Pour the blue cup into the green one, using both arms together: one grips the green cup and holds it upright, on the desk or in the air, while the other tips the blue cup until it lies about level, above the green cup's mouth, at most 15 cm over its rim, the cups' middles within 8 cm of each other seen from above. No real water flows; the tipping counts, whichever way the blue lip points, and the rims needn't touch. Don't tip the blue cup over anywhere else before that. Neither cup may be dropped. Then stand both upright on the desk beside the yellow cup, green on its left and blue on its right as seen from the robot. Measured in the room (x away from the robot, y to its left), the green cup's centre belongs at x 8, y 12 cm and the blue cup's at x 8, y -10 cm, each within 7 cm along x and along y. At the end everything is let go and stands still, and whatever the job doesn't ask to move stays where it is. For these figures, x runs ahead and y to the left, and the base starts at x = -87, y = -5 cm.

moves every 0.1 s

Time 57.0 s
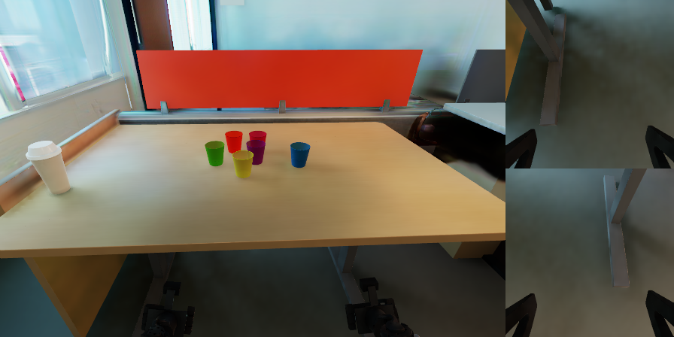C529 R585686367506560580599486503089e582658215 L440687365489559580598517501089e450658212 E500529

R500498495501497501500 L501498494502503499500 B500500503
R501495489503494502500 L503496489503506497500
R502489481506490504500 L501492478505510496500
R503488475506488505500 L500489472507513495500
R505484475506487504500 L500484471507514494500
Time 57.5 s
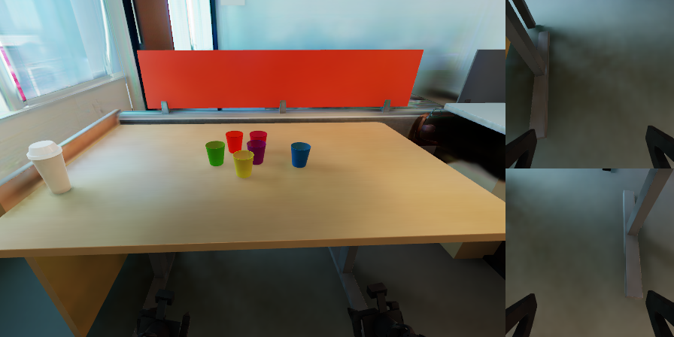C529 R583681361489553584598493517089e589657208 L442682358506551586598511486089e443656203 E500529

R505480479507487504500 L500483473506514495500
R503475483508486505500 L502477478508514495500
R504474486508487505500 L502474481508514494500
R503474488507487504500 L502473484507514494500
R502474489507487504500 L502473485507514495500
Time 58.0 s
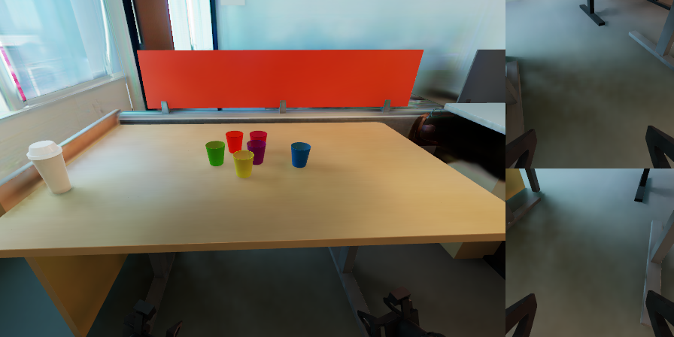C529 R583668354464540585592499539089e603653201 L443670348533537587593504463089e430652193 E500529

R502473490507486505500 L502471488508514494500
R503472491508486505500 L502471490508514494500
R503472493508487504500 L502471492508514494500
R502472493507487504500 L502469493508515494500
R502478495506489504500 L501476495506511496500
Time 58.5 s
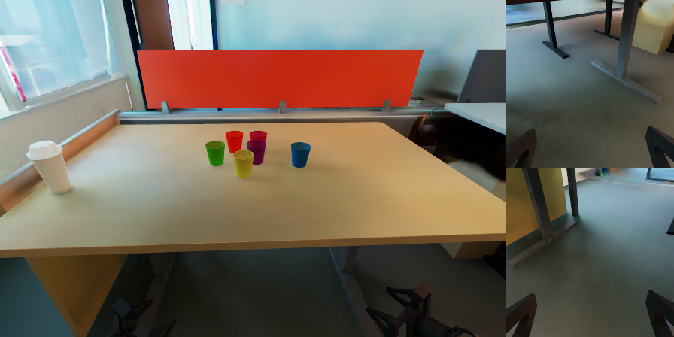C529 R582654351441524577580501560089e612649201 L445654343558520579580502440089e420648192 E500529

R503483497505492503500 L500481498504508497500
R503492499502497501500 L501491500502504498500
R502498499 L501497501
hold
hold
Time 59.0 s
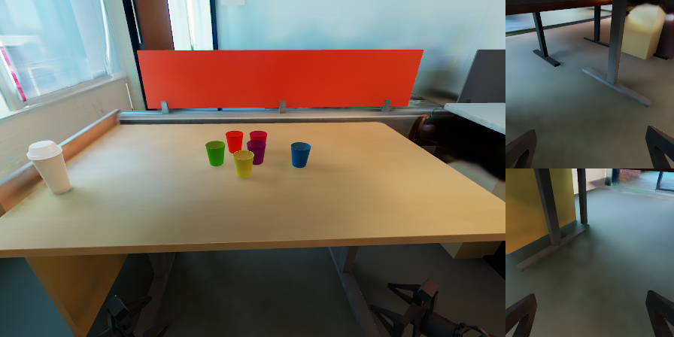C529 R583651350437521575577501564089e615648202 L445651343563517576577502436089e418647193 E500529

hold
hold
hold
R500493500e501493500 L501493501e500493501
R500486500e501486500 L500485501e500486501
R500480499e500480500 L501479500e500480500
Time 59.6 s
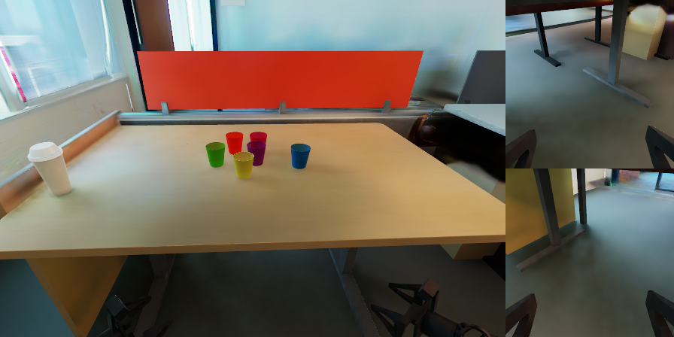C529 R583651351438521575577501564089e615648202 L445651343562517576577502437089e418647193 E500529

R500478499e500477500 L501477500e500478500
R500478500e500477500 L501477500e500477500
R500478500e500477500 L501477500e500477500
R500478499e500477500 L501477500e500477500
R499477499e500477500 L501477500e500477500
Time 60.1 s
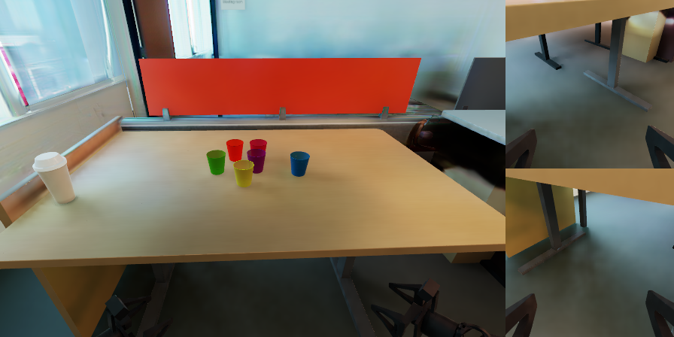C529 R584651350438521575577501564089e615648202 L445651343562517576577502437089e418647193 E500529

R499478500e500477500 L501477500e500477500
R500478500e500477500 L501477500e500477500
R500478499e500477500 L500477500e500477500
R499478499e500477500 L500477500e500478500
R500478500e500477500 L500477500e500478500
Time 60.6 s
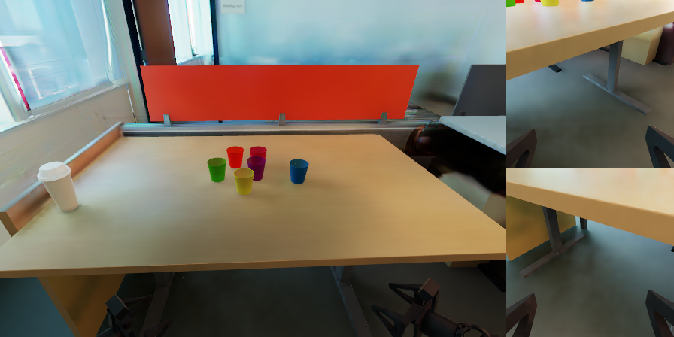C529 R584651350438521575577501564089e615648202 L445651343562517576577502436089e418647193 E500529

R499478499e500477500 L500477500e500477500
R499477499e500477500 L500477500e500477500
R499478499e500477500 L500477499e500477500
R499478500e500477500 L500477499e500477500
R499478499e500477500 L500477500e500477500
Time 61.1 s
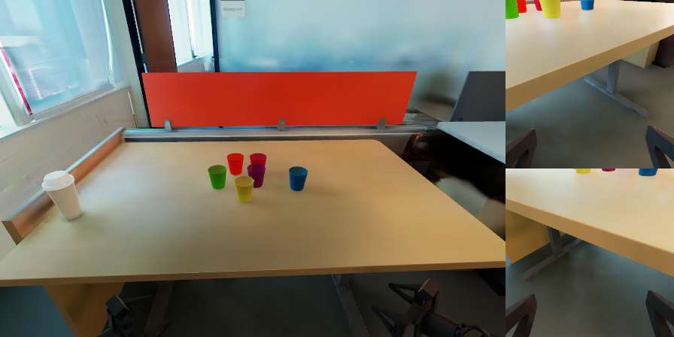C529 R584651350438521575577501564089e615648202 L445651343562517576577502436089e418647193 E500529

R500478499e500477500 L500477500e500477500
R500478500e500477500 L500477500e500477500
R500478500e500477500 L500477499e500477500
R499477500e500477500 L500477500e500477500
R499477499e500477500 L500477500e500477500
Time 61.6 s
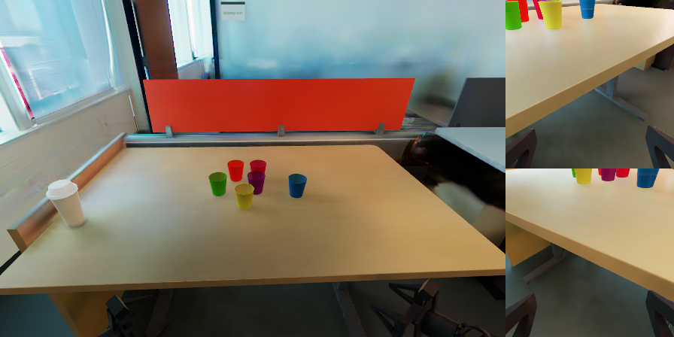C529 R584651350438521575577501564089e615648202 L445651343562517576577502436089e418647193 E500529

R499478499e500477500 L500477499e500477500
R499478500e500477500 L500477499e500477500
R499478499e500477500 L500478500e500477500
R500477499e500477500 L499478500e500477500
R500478500e500477500 L500477499e500477500
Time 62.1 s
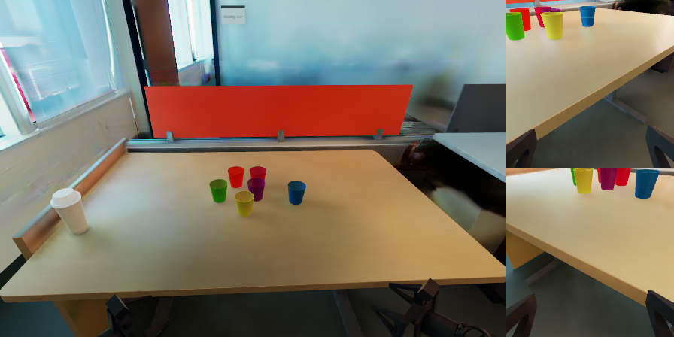C529 R584651350438521575577501564089e615648202 L445651343562517576577502436089e418647193 E500529

R499478500e500477500 L500477500e500477500
R499478500e500477500 L500477500e500477500
R499477499e500477500 L500477500e500477500
R500481499e500482500 L500481499e500482500
R500489500e500489500 L500488500e500489500
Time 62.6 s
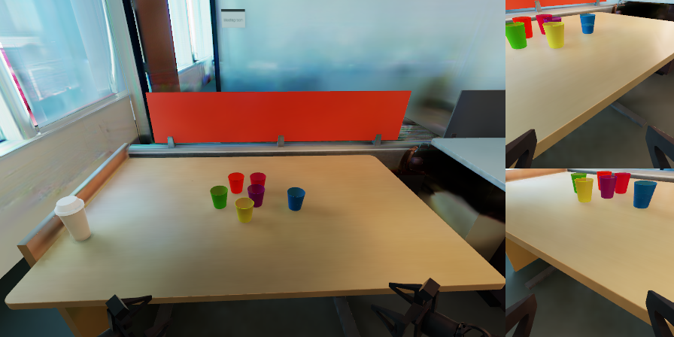C529 R583650350438521575577500564089e615648202 L445651343562517576577502436089e418647193 E500529

R499495500e499494500 L500496500e501494500
Re499496500 L499498500e501496500
Re499496500 L499498500e501496500
Re499496500 Le501496500
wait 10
B505501500
B510502500
B515503500
B518504500
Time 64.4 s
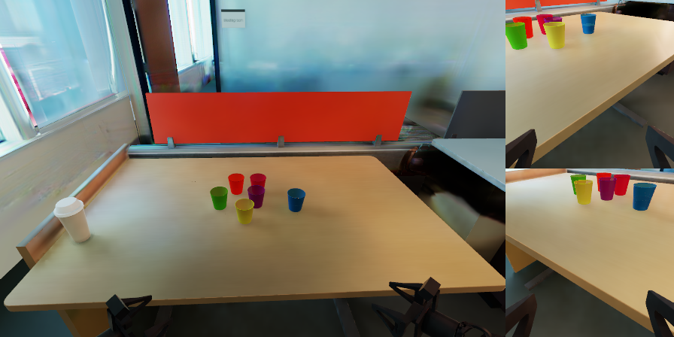C529 R583650350437521575577500564089e615648202 L445651343562517576577501436089e418647193 E500529

B519504500
B519504500
B519504500
B520504500
B520504500
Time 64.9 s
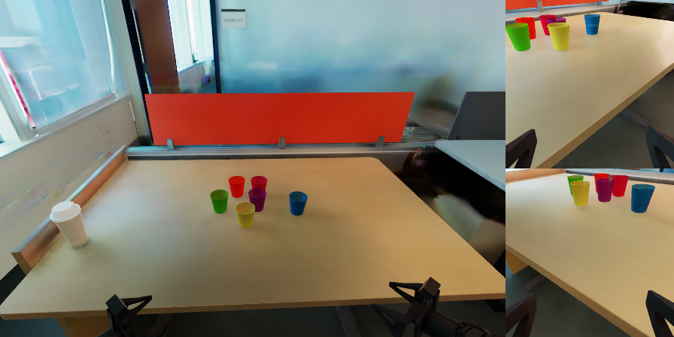C529 R583650350437521575577500564089e615648202 L445651343562517576577501436089e418647193 E500529

B520504500
B520505500
B519505500
B519505500
B519504500
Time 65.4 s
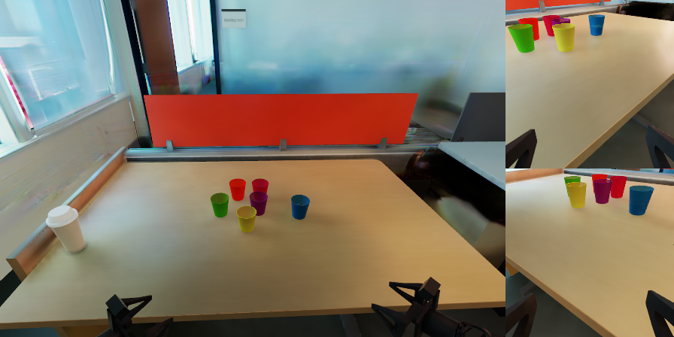C529 R583650350437521575577500564089e615648202 L445651343562517576577501436089e418647193 E500529

B519504500
B520504500
B520504500
B520504500
B520504500
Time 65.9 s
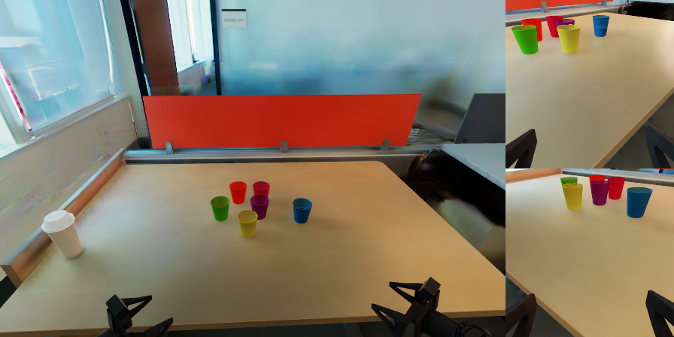C529 R583650350437521575577500564089e615648202 L445651343562517576577501436089e418647193 E500529

B519505500
B519505500
B519505500
B519504500
B520504500
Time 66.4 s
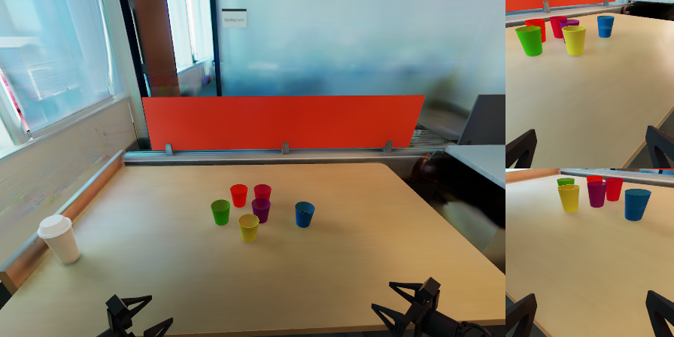C529 R583650350437521575577500564089e615648202 L445651343562517576577501436089e418647193 E500529

B520504500
B520504500
B519504500
B519504500
B519504500
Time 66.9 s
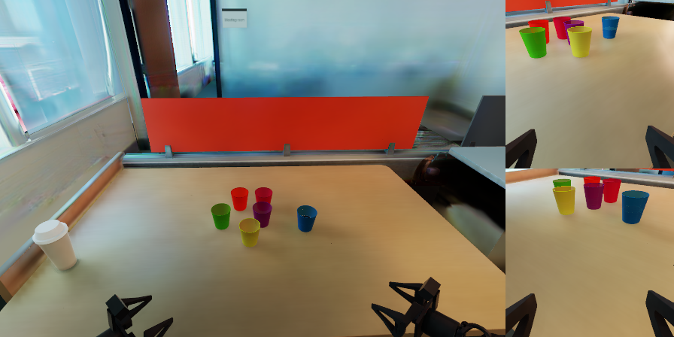C529 R583650350437521575577500564089e615648202 L445651343562517576577501436089e418647193 E500529

B519505500
B520505500
B520505500
B520504500
B519504500
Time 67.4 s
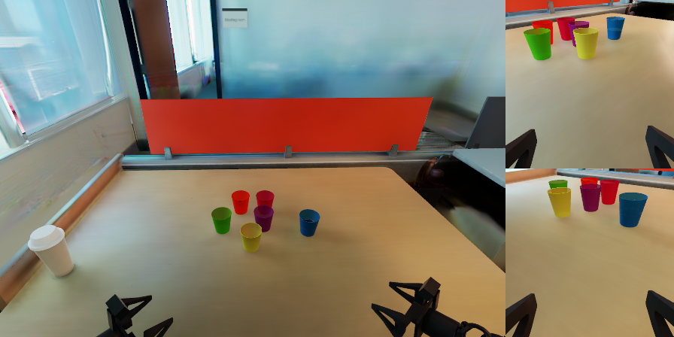C529 R583650350437521575577500564089e615648202 L445651343562517576577501436089e418647193 E500529

B519504500
B519504500
B519504500
B520504500
B520505500
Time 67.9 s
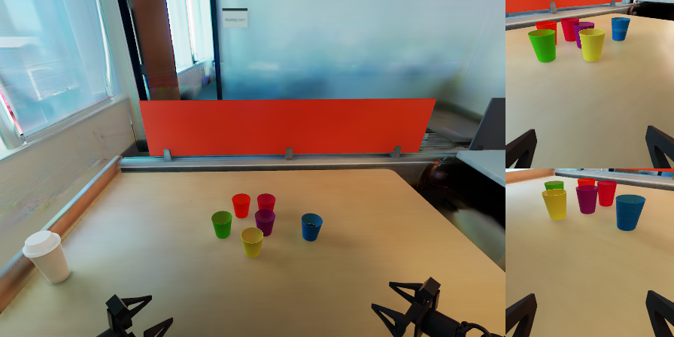C529 R583650350437521575577500564089e615648202 L445651343562517576577501436089e418647193 E500529

B520505500
B520505500
B519504500
B519504500
B519504500
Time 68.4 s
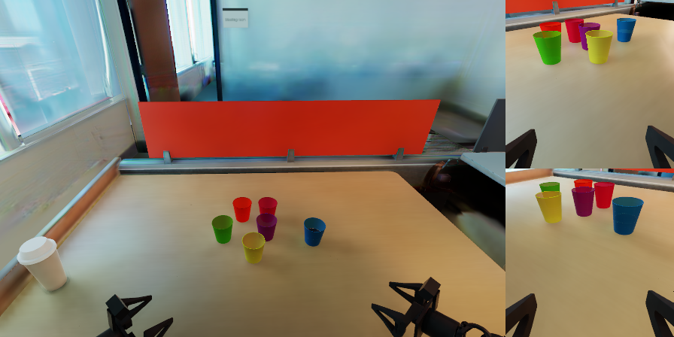C529 R583650350437521575577500564089e615648202 L445651343562517576577501436089e418647193 E500529

B519504500
B520504500
B520504500
B520505500
B520505500
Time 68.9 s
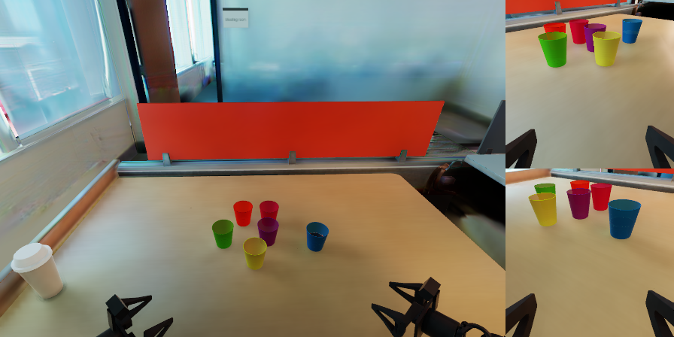C529 R583650350437521575577500564089e615648202 L445651343562517576577501436089e418647193 E500529

B519505500
B519504500
B519504500
B519504500
B520504500
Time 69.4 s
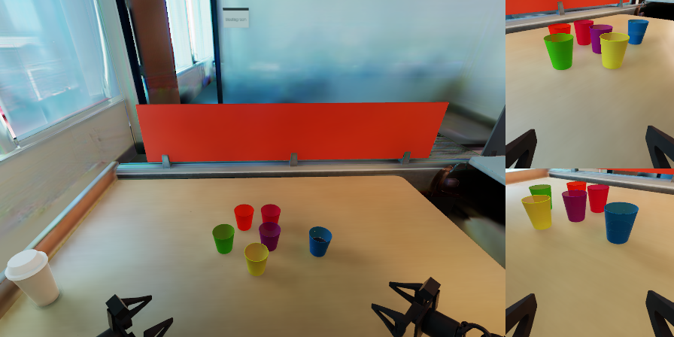C529 R583650350437521575577500564089e615648202 L445651343562517576577501436089e418647193 E500529

B520504500
B520504500
B520505500
B519505500
B519505500
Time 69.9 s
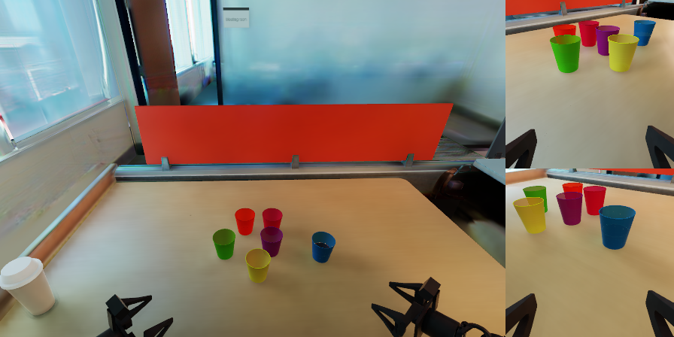C529 R583650350437521575577500564089e615648202 L445651343562517576577501436089e418647193 E500529

B519504500
B519504500
B515503500
B510503500
B505502500
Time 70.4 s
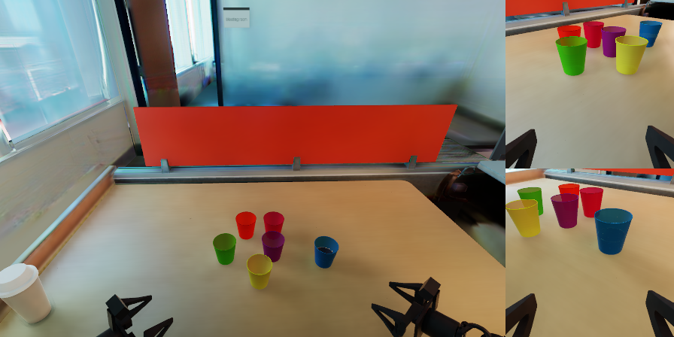C529 R583650350437521575577500564089e615648202 L445651343562517576577501436089e418647193 E500529

hold
hold
hold
R500502506 L502501510500502500500
R499505513 L504504520500504500500
R497507521501499500500 L506504531500505500500
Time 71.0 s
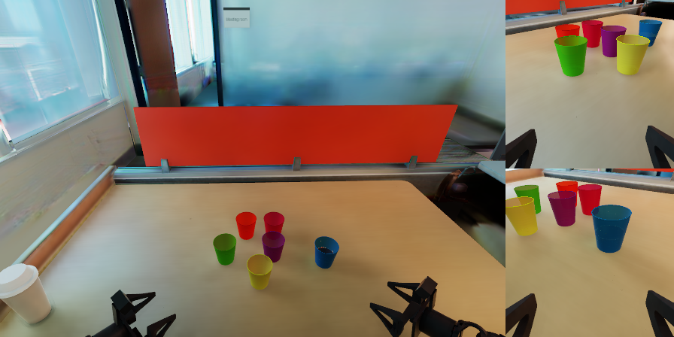C529 R583652353437521575577501564089e615648204 L446653347565517574575501434089e417647199 E500529

R496505525 L506504537501506500500
R497505525 L506503536501506500500
R496505524 L506503537501506500500
R494506524500499500500 L507503537501506501500
R494506524 L508504537501506501500
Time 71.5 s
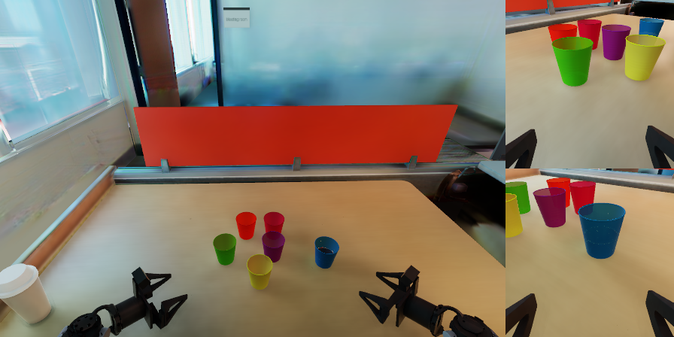C529 R582657364437521575576501564089e613650216 L450657364573517567567500426089e416648219 E500529

R494503525 L509502536501506500500
R492503525502499500500 L510503537501506500500
R491504524 L511503535501505500500
R490503522 L513502533501505500500
R491501520 L515501528500505500500
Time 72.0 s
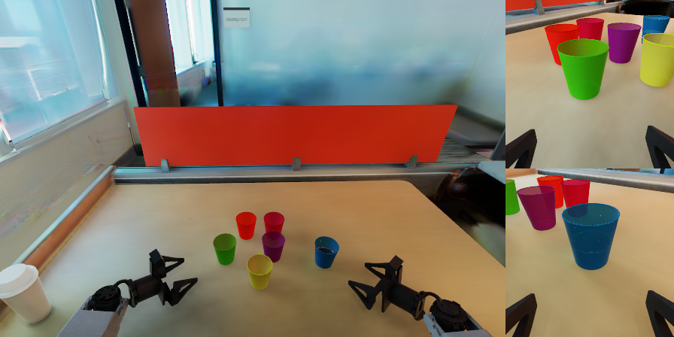C529 R578660375436521574576500565089e610650226 L455660379579517559560501420089e419646238 E500529

R490500517500499500500 L514501524500504500500
R492500513 L511499520501504500500
R494499511 L509500516501503500500
R494499508 L509500512
R494500506 L510500508500502500500
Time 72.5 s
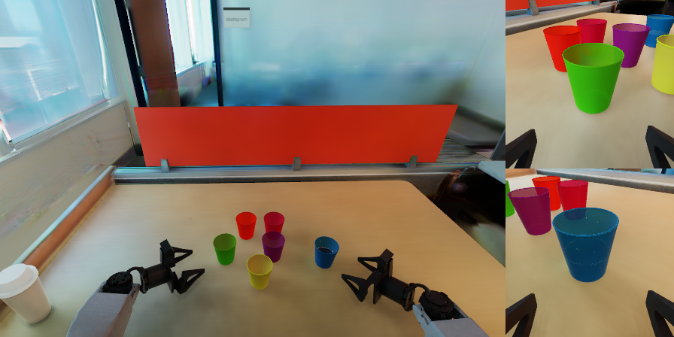C529 R575661380436521574575501566089e608650232 L458661387581517556557501418089e422644249 E500529

R494499505 L510501505
R495500505 L509500505500502500500
R495499505 L508499505
R495499505 L509500506500502500500
R495498504 L508500505
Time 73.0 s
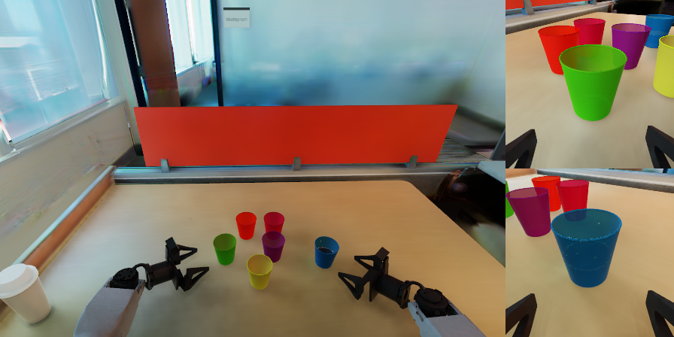C529 R574661382435521573575501566089e607650234 L461661390582517554555501416089e423643252 E500529

R497498503 L506500502
R498498502 L504499500
R498499501 L503500500
L503500500
R498499500 L502500499
L502499500
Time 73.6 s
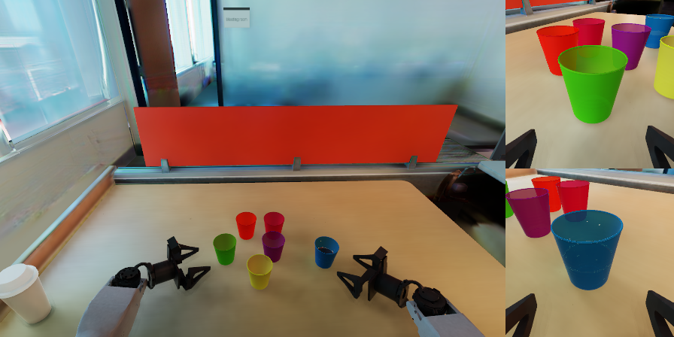C529 R573661383435521573575501566089e607650235 L462662390583517554554501416089e424643253 E500529

hold
hold
hold
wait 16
R491499509 L512499506
R482501518 L523500512
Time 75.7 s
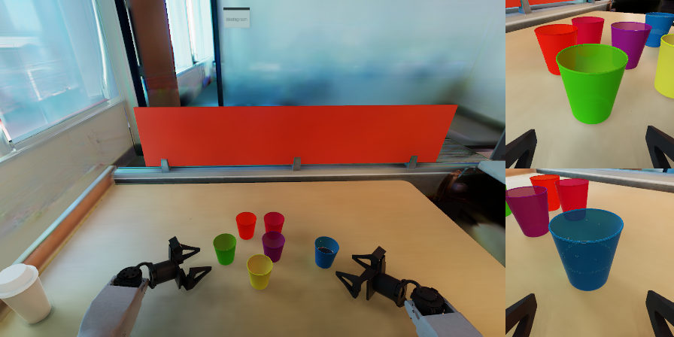C529 R572662384436522573575500566089e606650236 L464662391583517553554501416089e425643254 E500529

R474499526 L533499517
R472496529 L536497519
R481495522 L525497516
R486495518 L519496513
R487499516 L518497513
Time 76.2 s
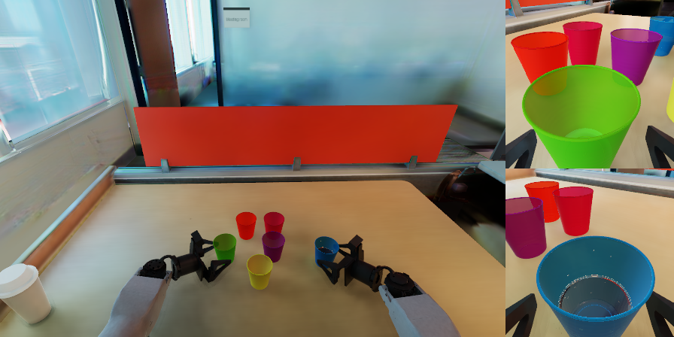C529 R561662395435521573575500566089e598649247 L478663398583517553553501415089e433642261 E500529

R491501514 L514498511
R491497510 L511496508
R496497504501499500494 L506497503500500499494
R499497502501499500494 L500498502500500500494
R502500500500500499488 L499499501500500500488
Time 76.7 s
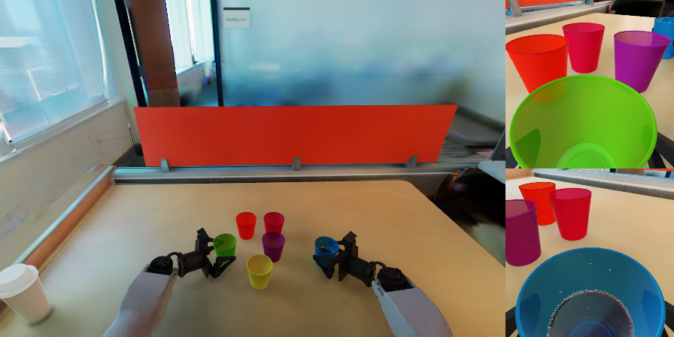C529 R558662399435520573575500566081e596648250 L481663400583517553553500416081e436642264 E500529

R501500499500500499488 L499497501500500500488
R501499499500500500488 L499498501500500500488
R501500499499500500488 L499498501500500500488
R501499500499500500488 L500498501500500500488
R501498500500500500494 L500498500500500500488
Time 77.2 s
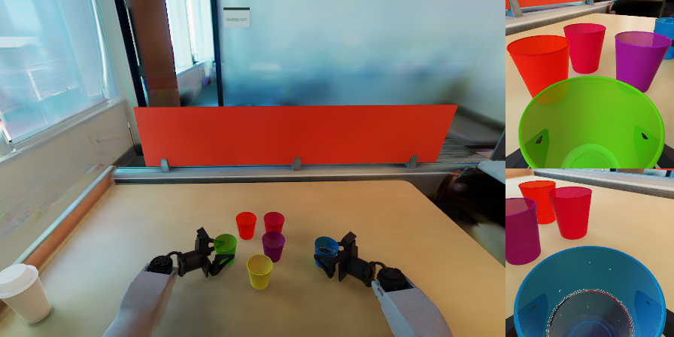C529 R558662398435521573575500566071e596648250 L481663401583517553553501416069e436641264 E500529

R501499500500500500494 L500499500500500500494
R500499500500500500494 L500499500500500500494
R500490500500500500504 L500493500500500500494
R500482500 L500488500500500500504
R500466500 L500478500
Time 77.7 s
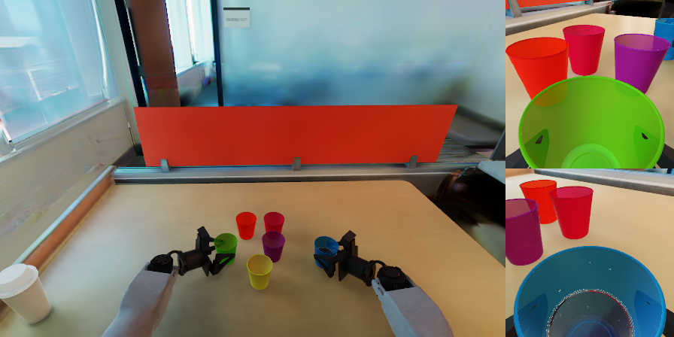C529 R557660398435523573575501566071e597648250 L482661401583517552553500415069e436641264 E500529

R500453500 L499470500
R501451501 L497471500
R502458502 L496476500
R501476502 L497487500
R500488501 L498493500
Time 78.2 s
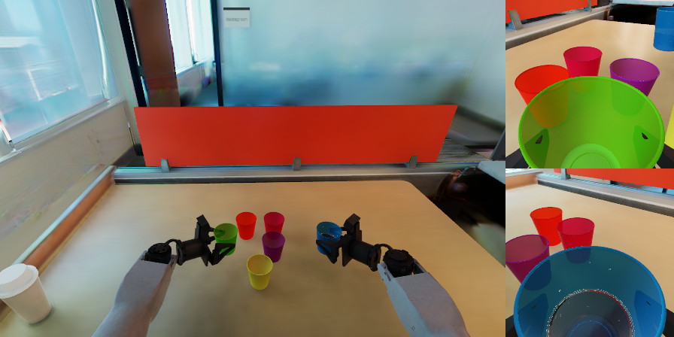C529 R557645398435522573574500567071e599647251 L482651401584517552553501415069e434641264 E500529

R500495501 L498498500
R500496501 L497498501
R500496501 L497498501
R500496501 L498498500
R500495500 L498498500
R500496500 L498498501
R500496500
R500497501
R500497501
R500497500
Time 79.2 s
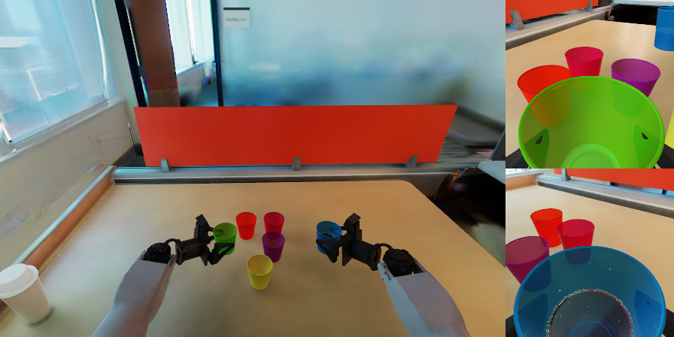C529 R557645398435522573574500567071e599647251 L482650401583517552553501415069e434641264 E500529

R500498500
hold
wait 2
R493491498 L500499495
R485482497 L500499491
R475477495 L501499487
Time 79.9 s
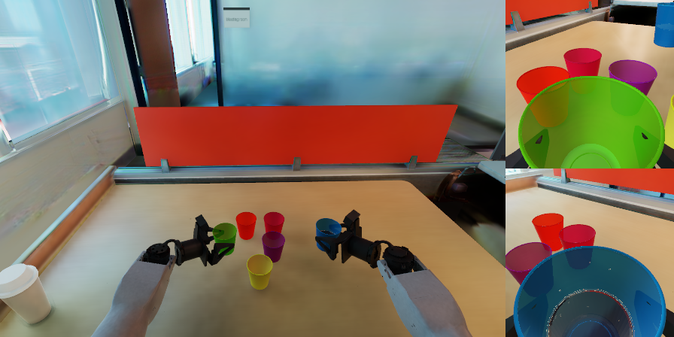C529 R556640397435522573575500566071e598647251 L482650399583517553553501415069e433642262 E500529

R468476494 L500501485
R464478493 L500501484
R476486495 L500501490
R477488496 L500501490
R473489495 L501500488
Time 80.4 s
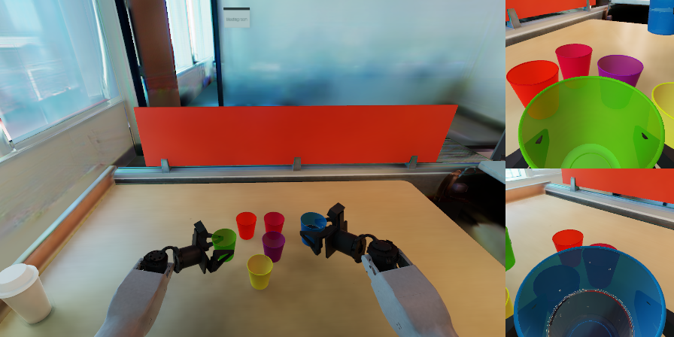C529 R543633395435522573575500566071e593649252 L482650394583517553553501415069e431644257 E500529

R465485493 L501497485
R472489494 L500501489
R472492494 L500501489
R471493495 L500500488
R465490494 L501498485
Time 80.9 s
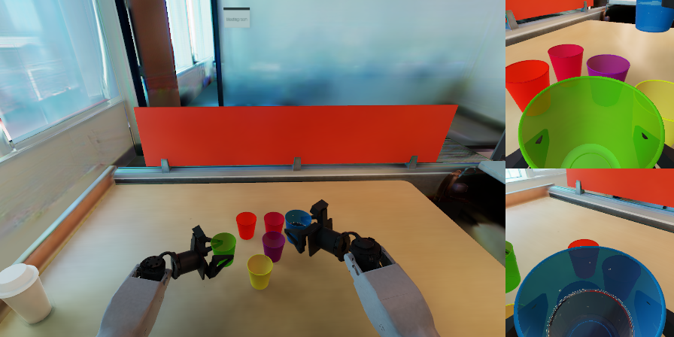C529 R530629392436522574575500566071e587650252 L482650388583517553553501415069e430646251 E500529

R473492494 L501501490
R471492493 L501501490
R470494494 L500500488
R464493494 L500498485
R471494494 L501501489
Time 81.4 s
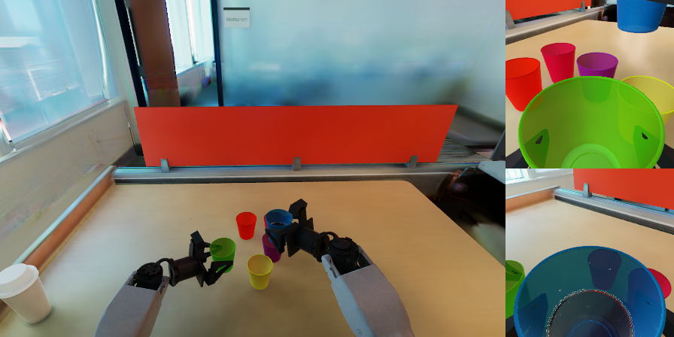C529 R515626389435522573575500566071e579651252 L482650383583517553553501415069e429647246 E500529

R471494493501499499500 L501501489
R471495494503500497500 L501500488
R465495494503501496500 L501498486
R472495495 L500501490
R471494493505499496500 L500501491
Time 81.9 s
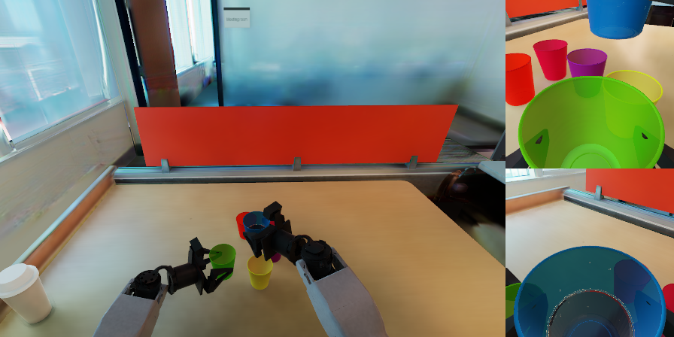C529 R500625386436522573574494567071e573651252 L482651378583517552553501415069e428648241 E500529

R473495495508500492500 L500500492
R477496496507500492500 L500499493
R478496496508499491500 L501501496
R482497497510500489500 L501500498
R488497499509501491500 L501498499
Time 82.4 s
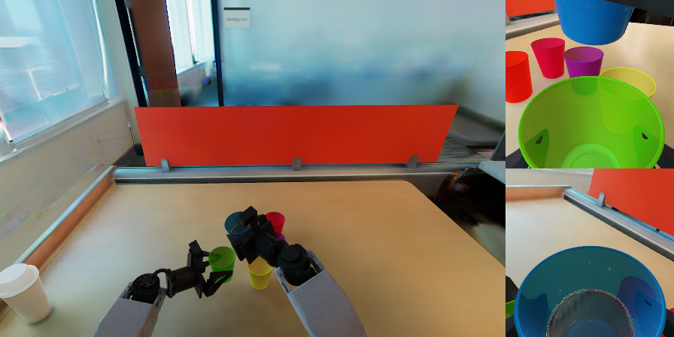C529 R489624384439520576572474565071e572651254 L482651376583517553553501415069e427649239 E500529

R495498499509501489500 L501497500
R497499499512501486500
R500497499514500484500
R501496499514500484500
R501495500514501484500
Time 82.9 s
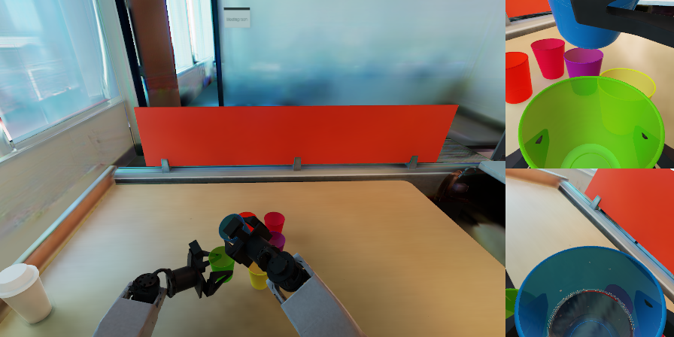C529 R488624383443518581562445556071e579649257 L482651376583517553553501415069e427649239 E500529

R500495500514501485500
R499495499514500485500
R500495499514500484500
R501495500515501484500
R501495501515501485500
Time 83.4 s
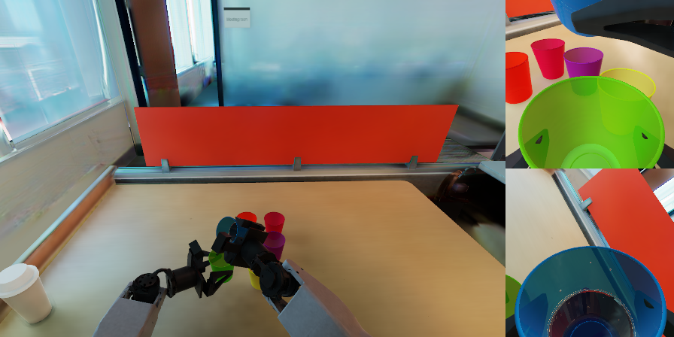C529 R486623381448513584544419539071e588645261 L482651376583517553553501415069e427649239 E500529

R501495500514500485500
R501496500514500485500
R502496502515501485500
R501496502515501485500
R502496502514501484500
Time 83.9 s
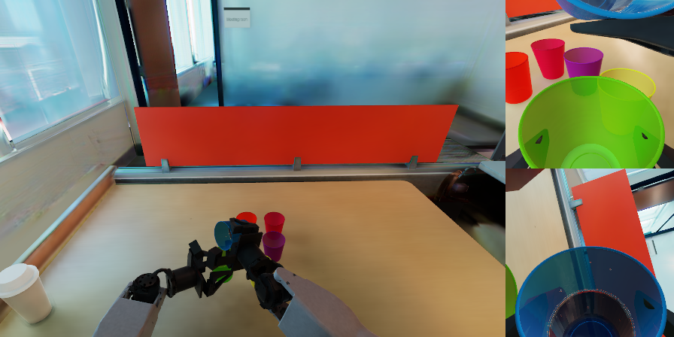C529 R485623380449506586520404518071e594641266 L482651376583517553553501415069e427649239 E500529

R502496502514501484500
R503496502514501485500
R503496502515501485500
R503496503513501487500
R504495504510501490500
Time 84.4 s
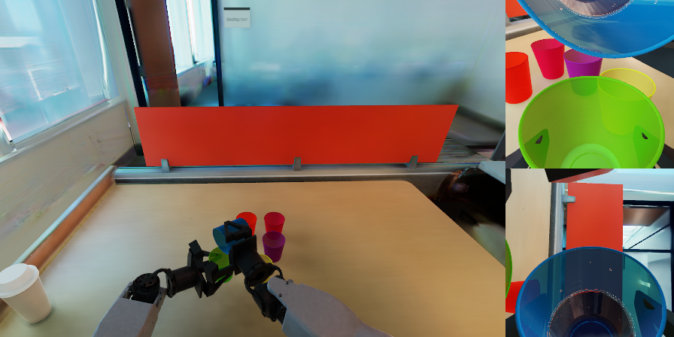C529 R484623380449500586495400497071e600637271 L482651376583517553553501415069e427649239 E500529

R504495503506501495500
R503496503503501498500
R502498501
R501498501
R501497501
R501497501
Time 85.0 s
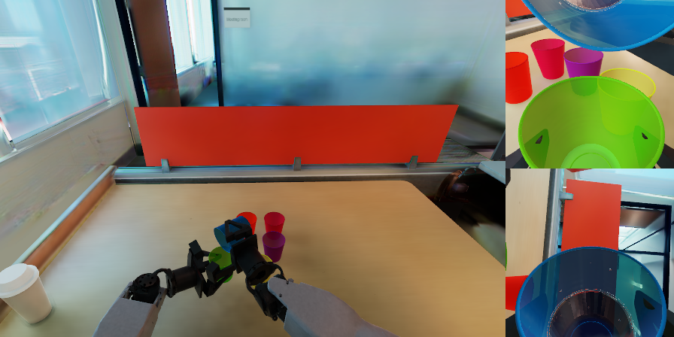C529 R485623380449498586492400494071e601636272 L482651376583517553553501415069e427649239 E500529

R501498500
R501498500
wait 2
R502499500497501504500 L500500500
R503499500494500507500 L500501500
R505498499490500512500 L500504500
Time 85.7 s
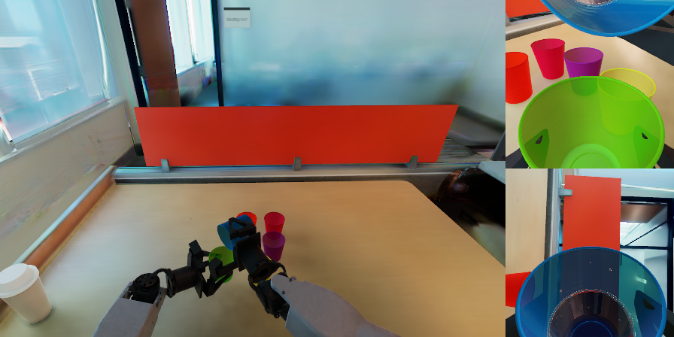C529 R487622382451499587498400498071e601636271 L482651376583517553553501415069e427649239 E500529

R505500497487500514500 L500506500
R507500495486499515500 L500507499
R511501494486499515500 L500510499
R519501495487499515500 L501512499
R524503495487499515500 L501513499
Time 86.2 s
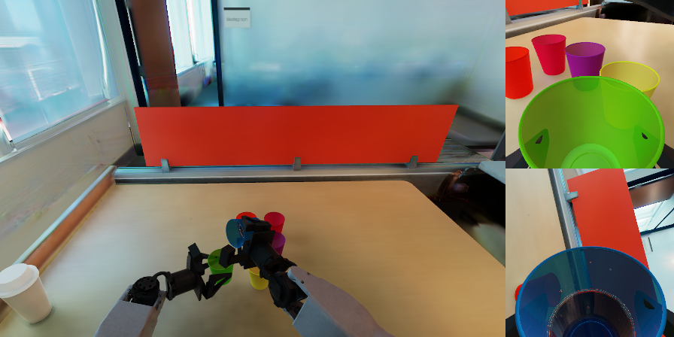C529 R494621381450506586524405520071e600641263 L481654376583517553553502415069e427649239 E500529

R528506494487499514500 L502513499
R534508495486500514500 L503513499
R535509495486499514500 L503512499
R534509495487499515500 L503511499
R532512494487499514500 L502510499
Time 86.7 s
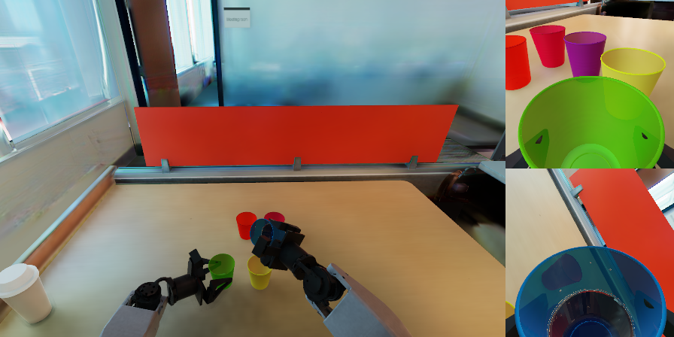C529 R511624380448512584547421541071e605645253 L481660376583517553554501416069e428649239 E500529

R532512494486499514500 L502509499
R530515494486499514500 L502506499
R531516495487500515500 L502505499
R527522494487499515500 L502502499
R525525495487499515500 L502501499
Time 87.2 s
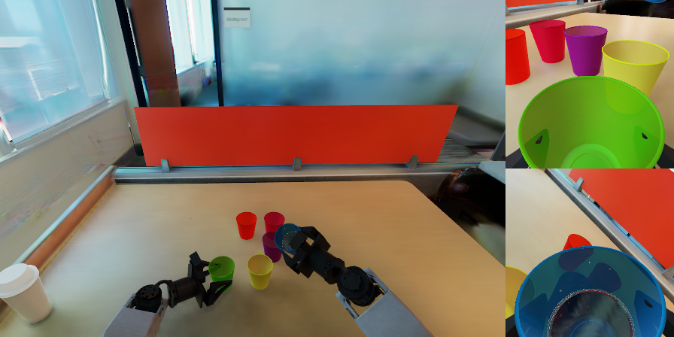C529 R527631379444517581564447556071e608647243 L481662376583517553554501416069e429650239 E500529

R522530495486499515500 L503500499
R520531496486499515500 L503501499
R513533496486499515500 L502500499
R509534496487499515500 L502500499
R505532497488499515500
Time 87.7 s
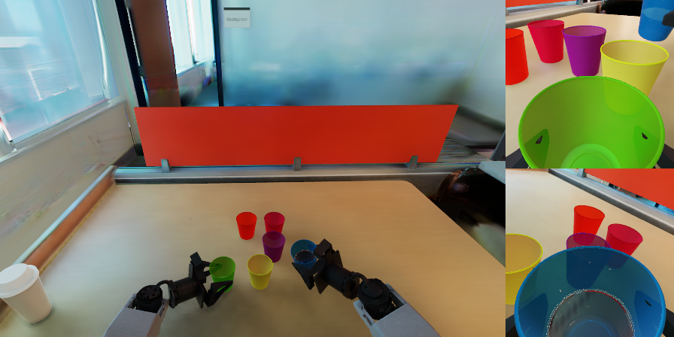C529 R537647379439522576573478564071e606650236 L482662376583516553554501416069e429650239 E500529

R503530497489499514500
R501521498492499510500
R499515498494499508500
R499511499496499507500
R500511499497500506500
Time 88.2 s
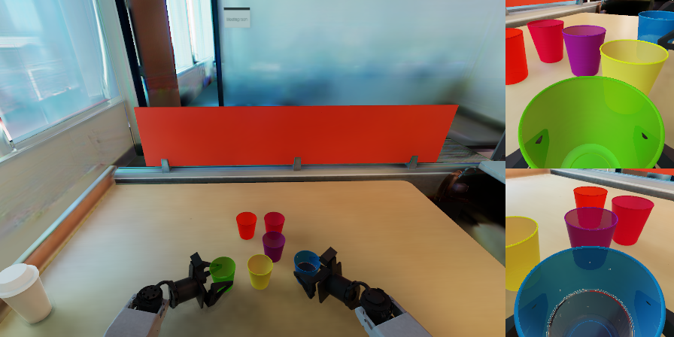C529 R539658379436522574575496566071e602652234 L482663376583516553553501416069e429650239 E500529

R498508498497500504500
R497506497498499503500
R497505498
R498505499
R497503498
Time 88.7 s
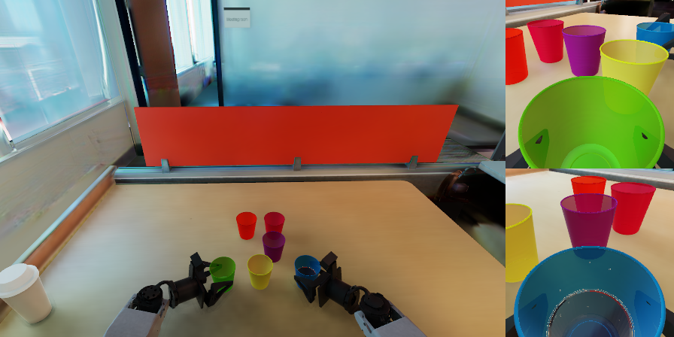C529 R539662379436523574575499566071e600652234 L482663376583516553553501416069e429650239 E500529

R496503498
R496506497
R497504497
R497502498
R498501498
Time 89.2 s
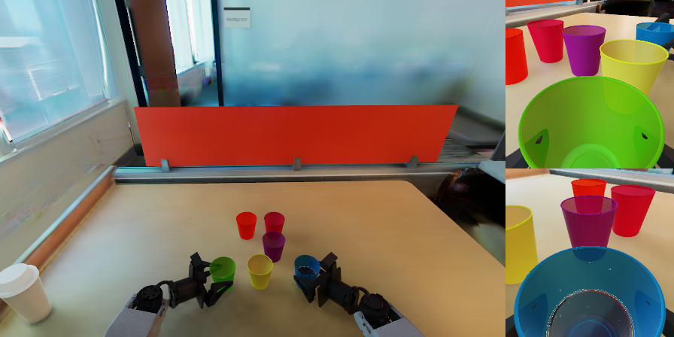C529 R539662379436521574575499566071e600652234 L482663376583516553553501416069e429650239 E500529

R498501498
R497501497
R497501497
R498501498
hold
R499500499500500500520 L500499500500500500522
R500500499500500500520 L500499500500500500522
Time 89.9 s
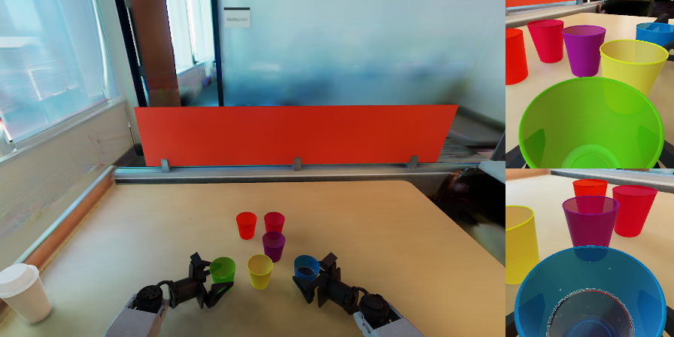C529 R538662379435521573575499566082e600652234 L482663376583516553553501415081e429650239 E500529

R500499499500500500514 L500499500500500500515
hold
R500498500
R500497501
R500498500
R508497492 L490497494
R515496484 L481496488
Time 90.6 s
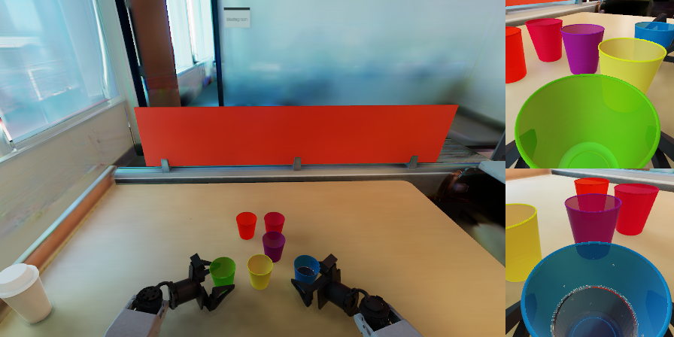C529 R539662377435521573575500567089e601652232 L481663375584517552553501415089e428650238 E500529

R521495475 L471495483
R527494474 L465491483
R524493475 L468490484
R517492479 L476489486
R513491483 L483490489
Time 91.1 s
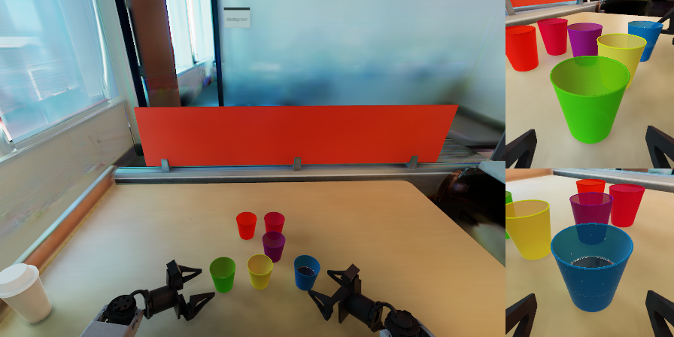C529 R549659366435521573575500566089e608651221 L468660367583517553553501415089e421649230 E500529

R510491487 L487489491
R509493490 L488491494
R507494492 L489492495
R506495493 L491493496
R506492493 L491490495
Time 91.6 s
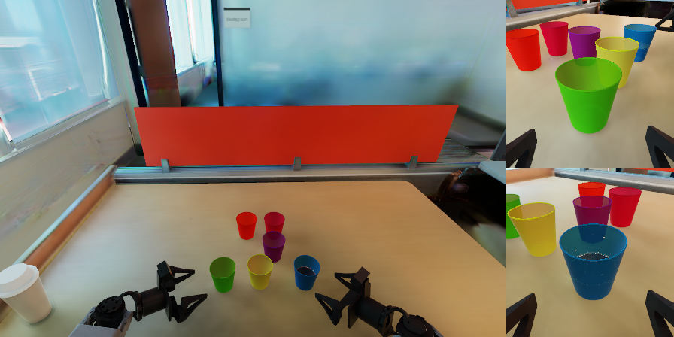C529 R552656362435521573575500566089e611650217 L464657364583517553553501415089e418648227 E500529

R507490492 L490488495
R505492495 L492490497
R503497498 L495494499
L498497500
L499497500
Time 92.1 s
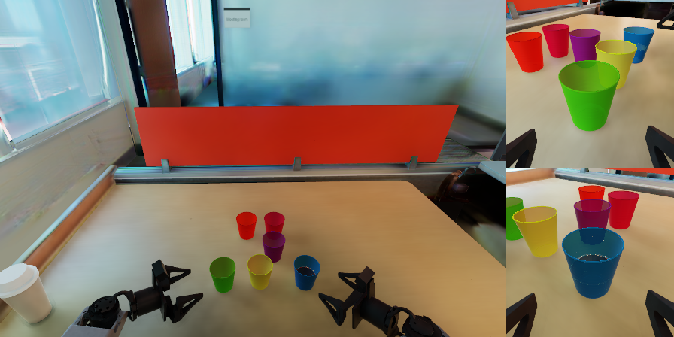C529 R553654360435521573575499566089e613650215 L462655363583517553553501415089e416647226 E500529

L499497500
L499497500
L499498500
L499498500
L499498500
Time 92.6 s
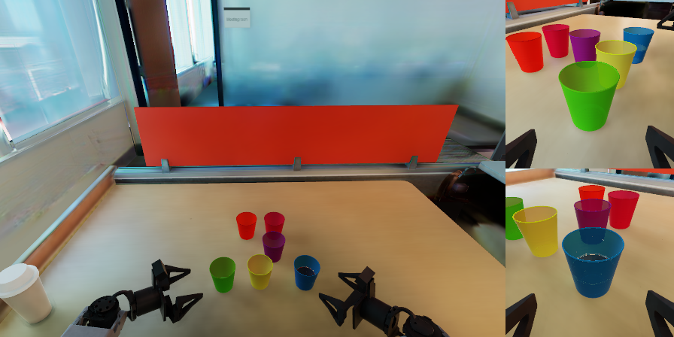C529 R554654360435521573575500566089e613650215 L462655363583517553553501415089e416647226 E500529

hold
hold
hold
hold
hold
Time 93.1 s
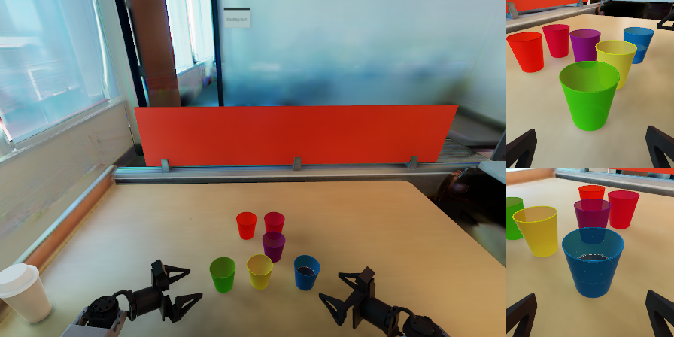C529 R554654360435521573575500567089e613650215 L462655363583517553553501415089e416647226 E500529

done
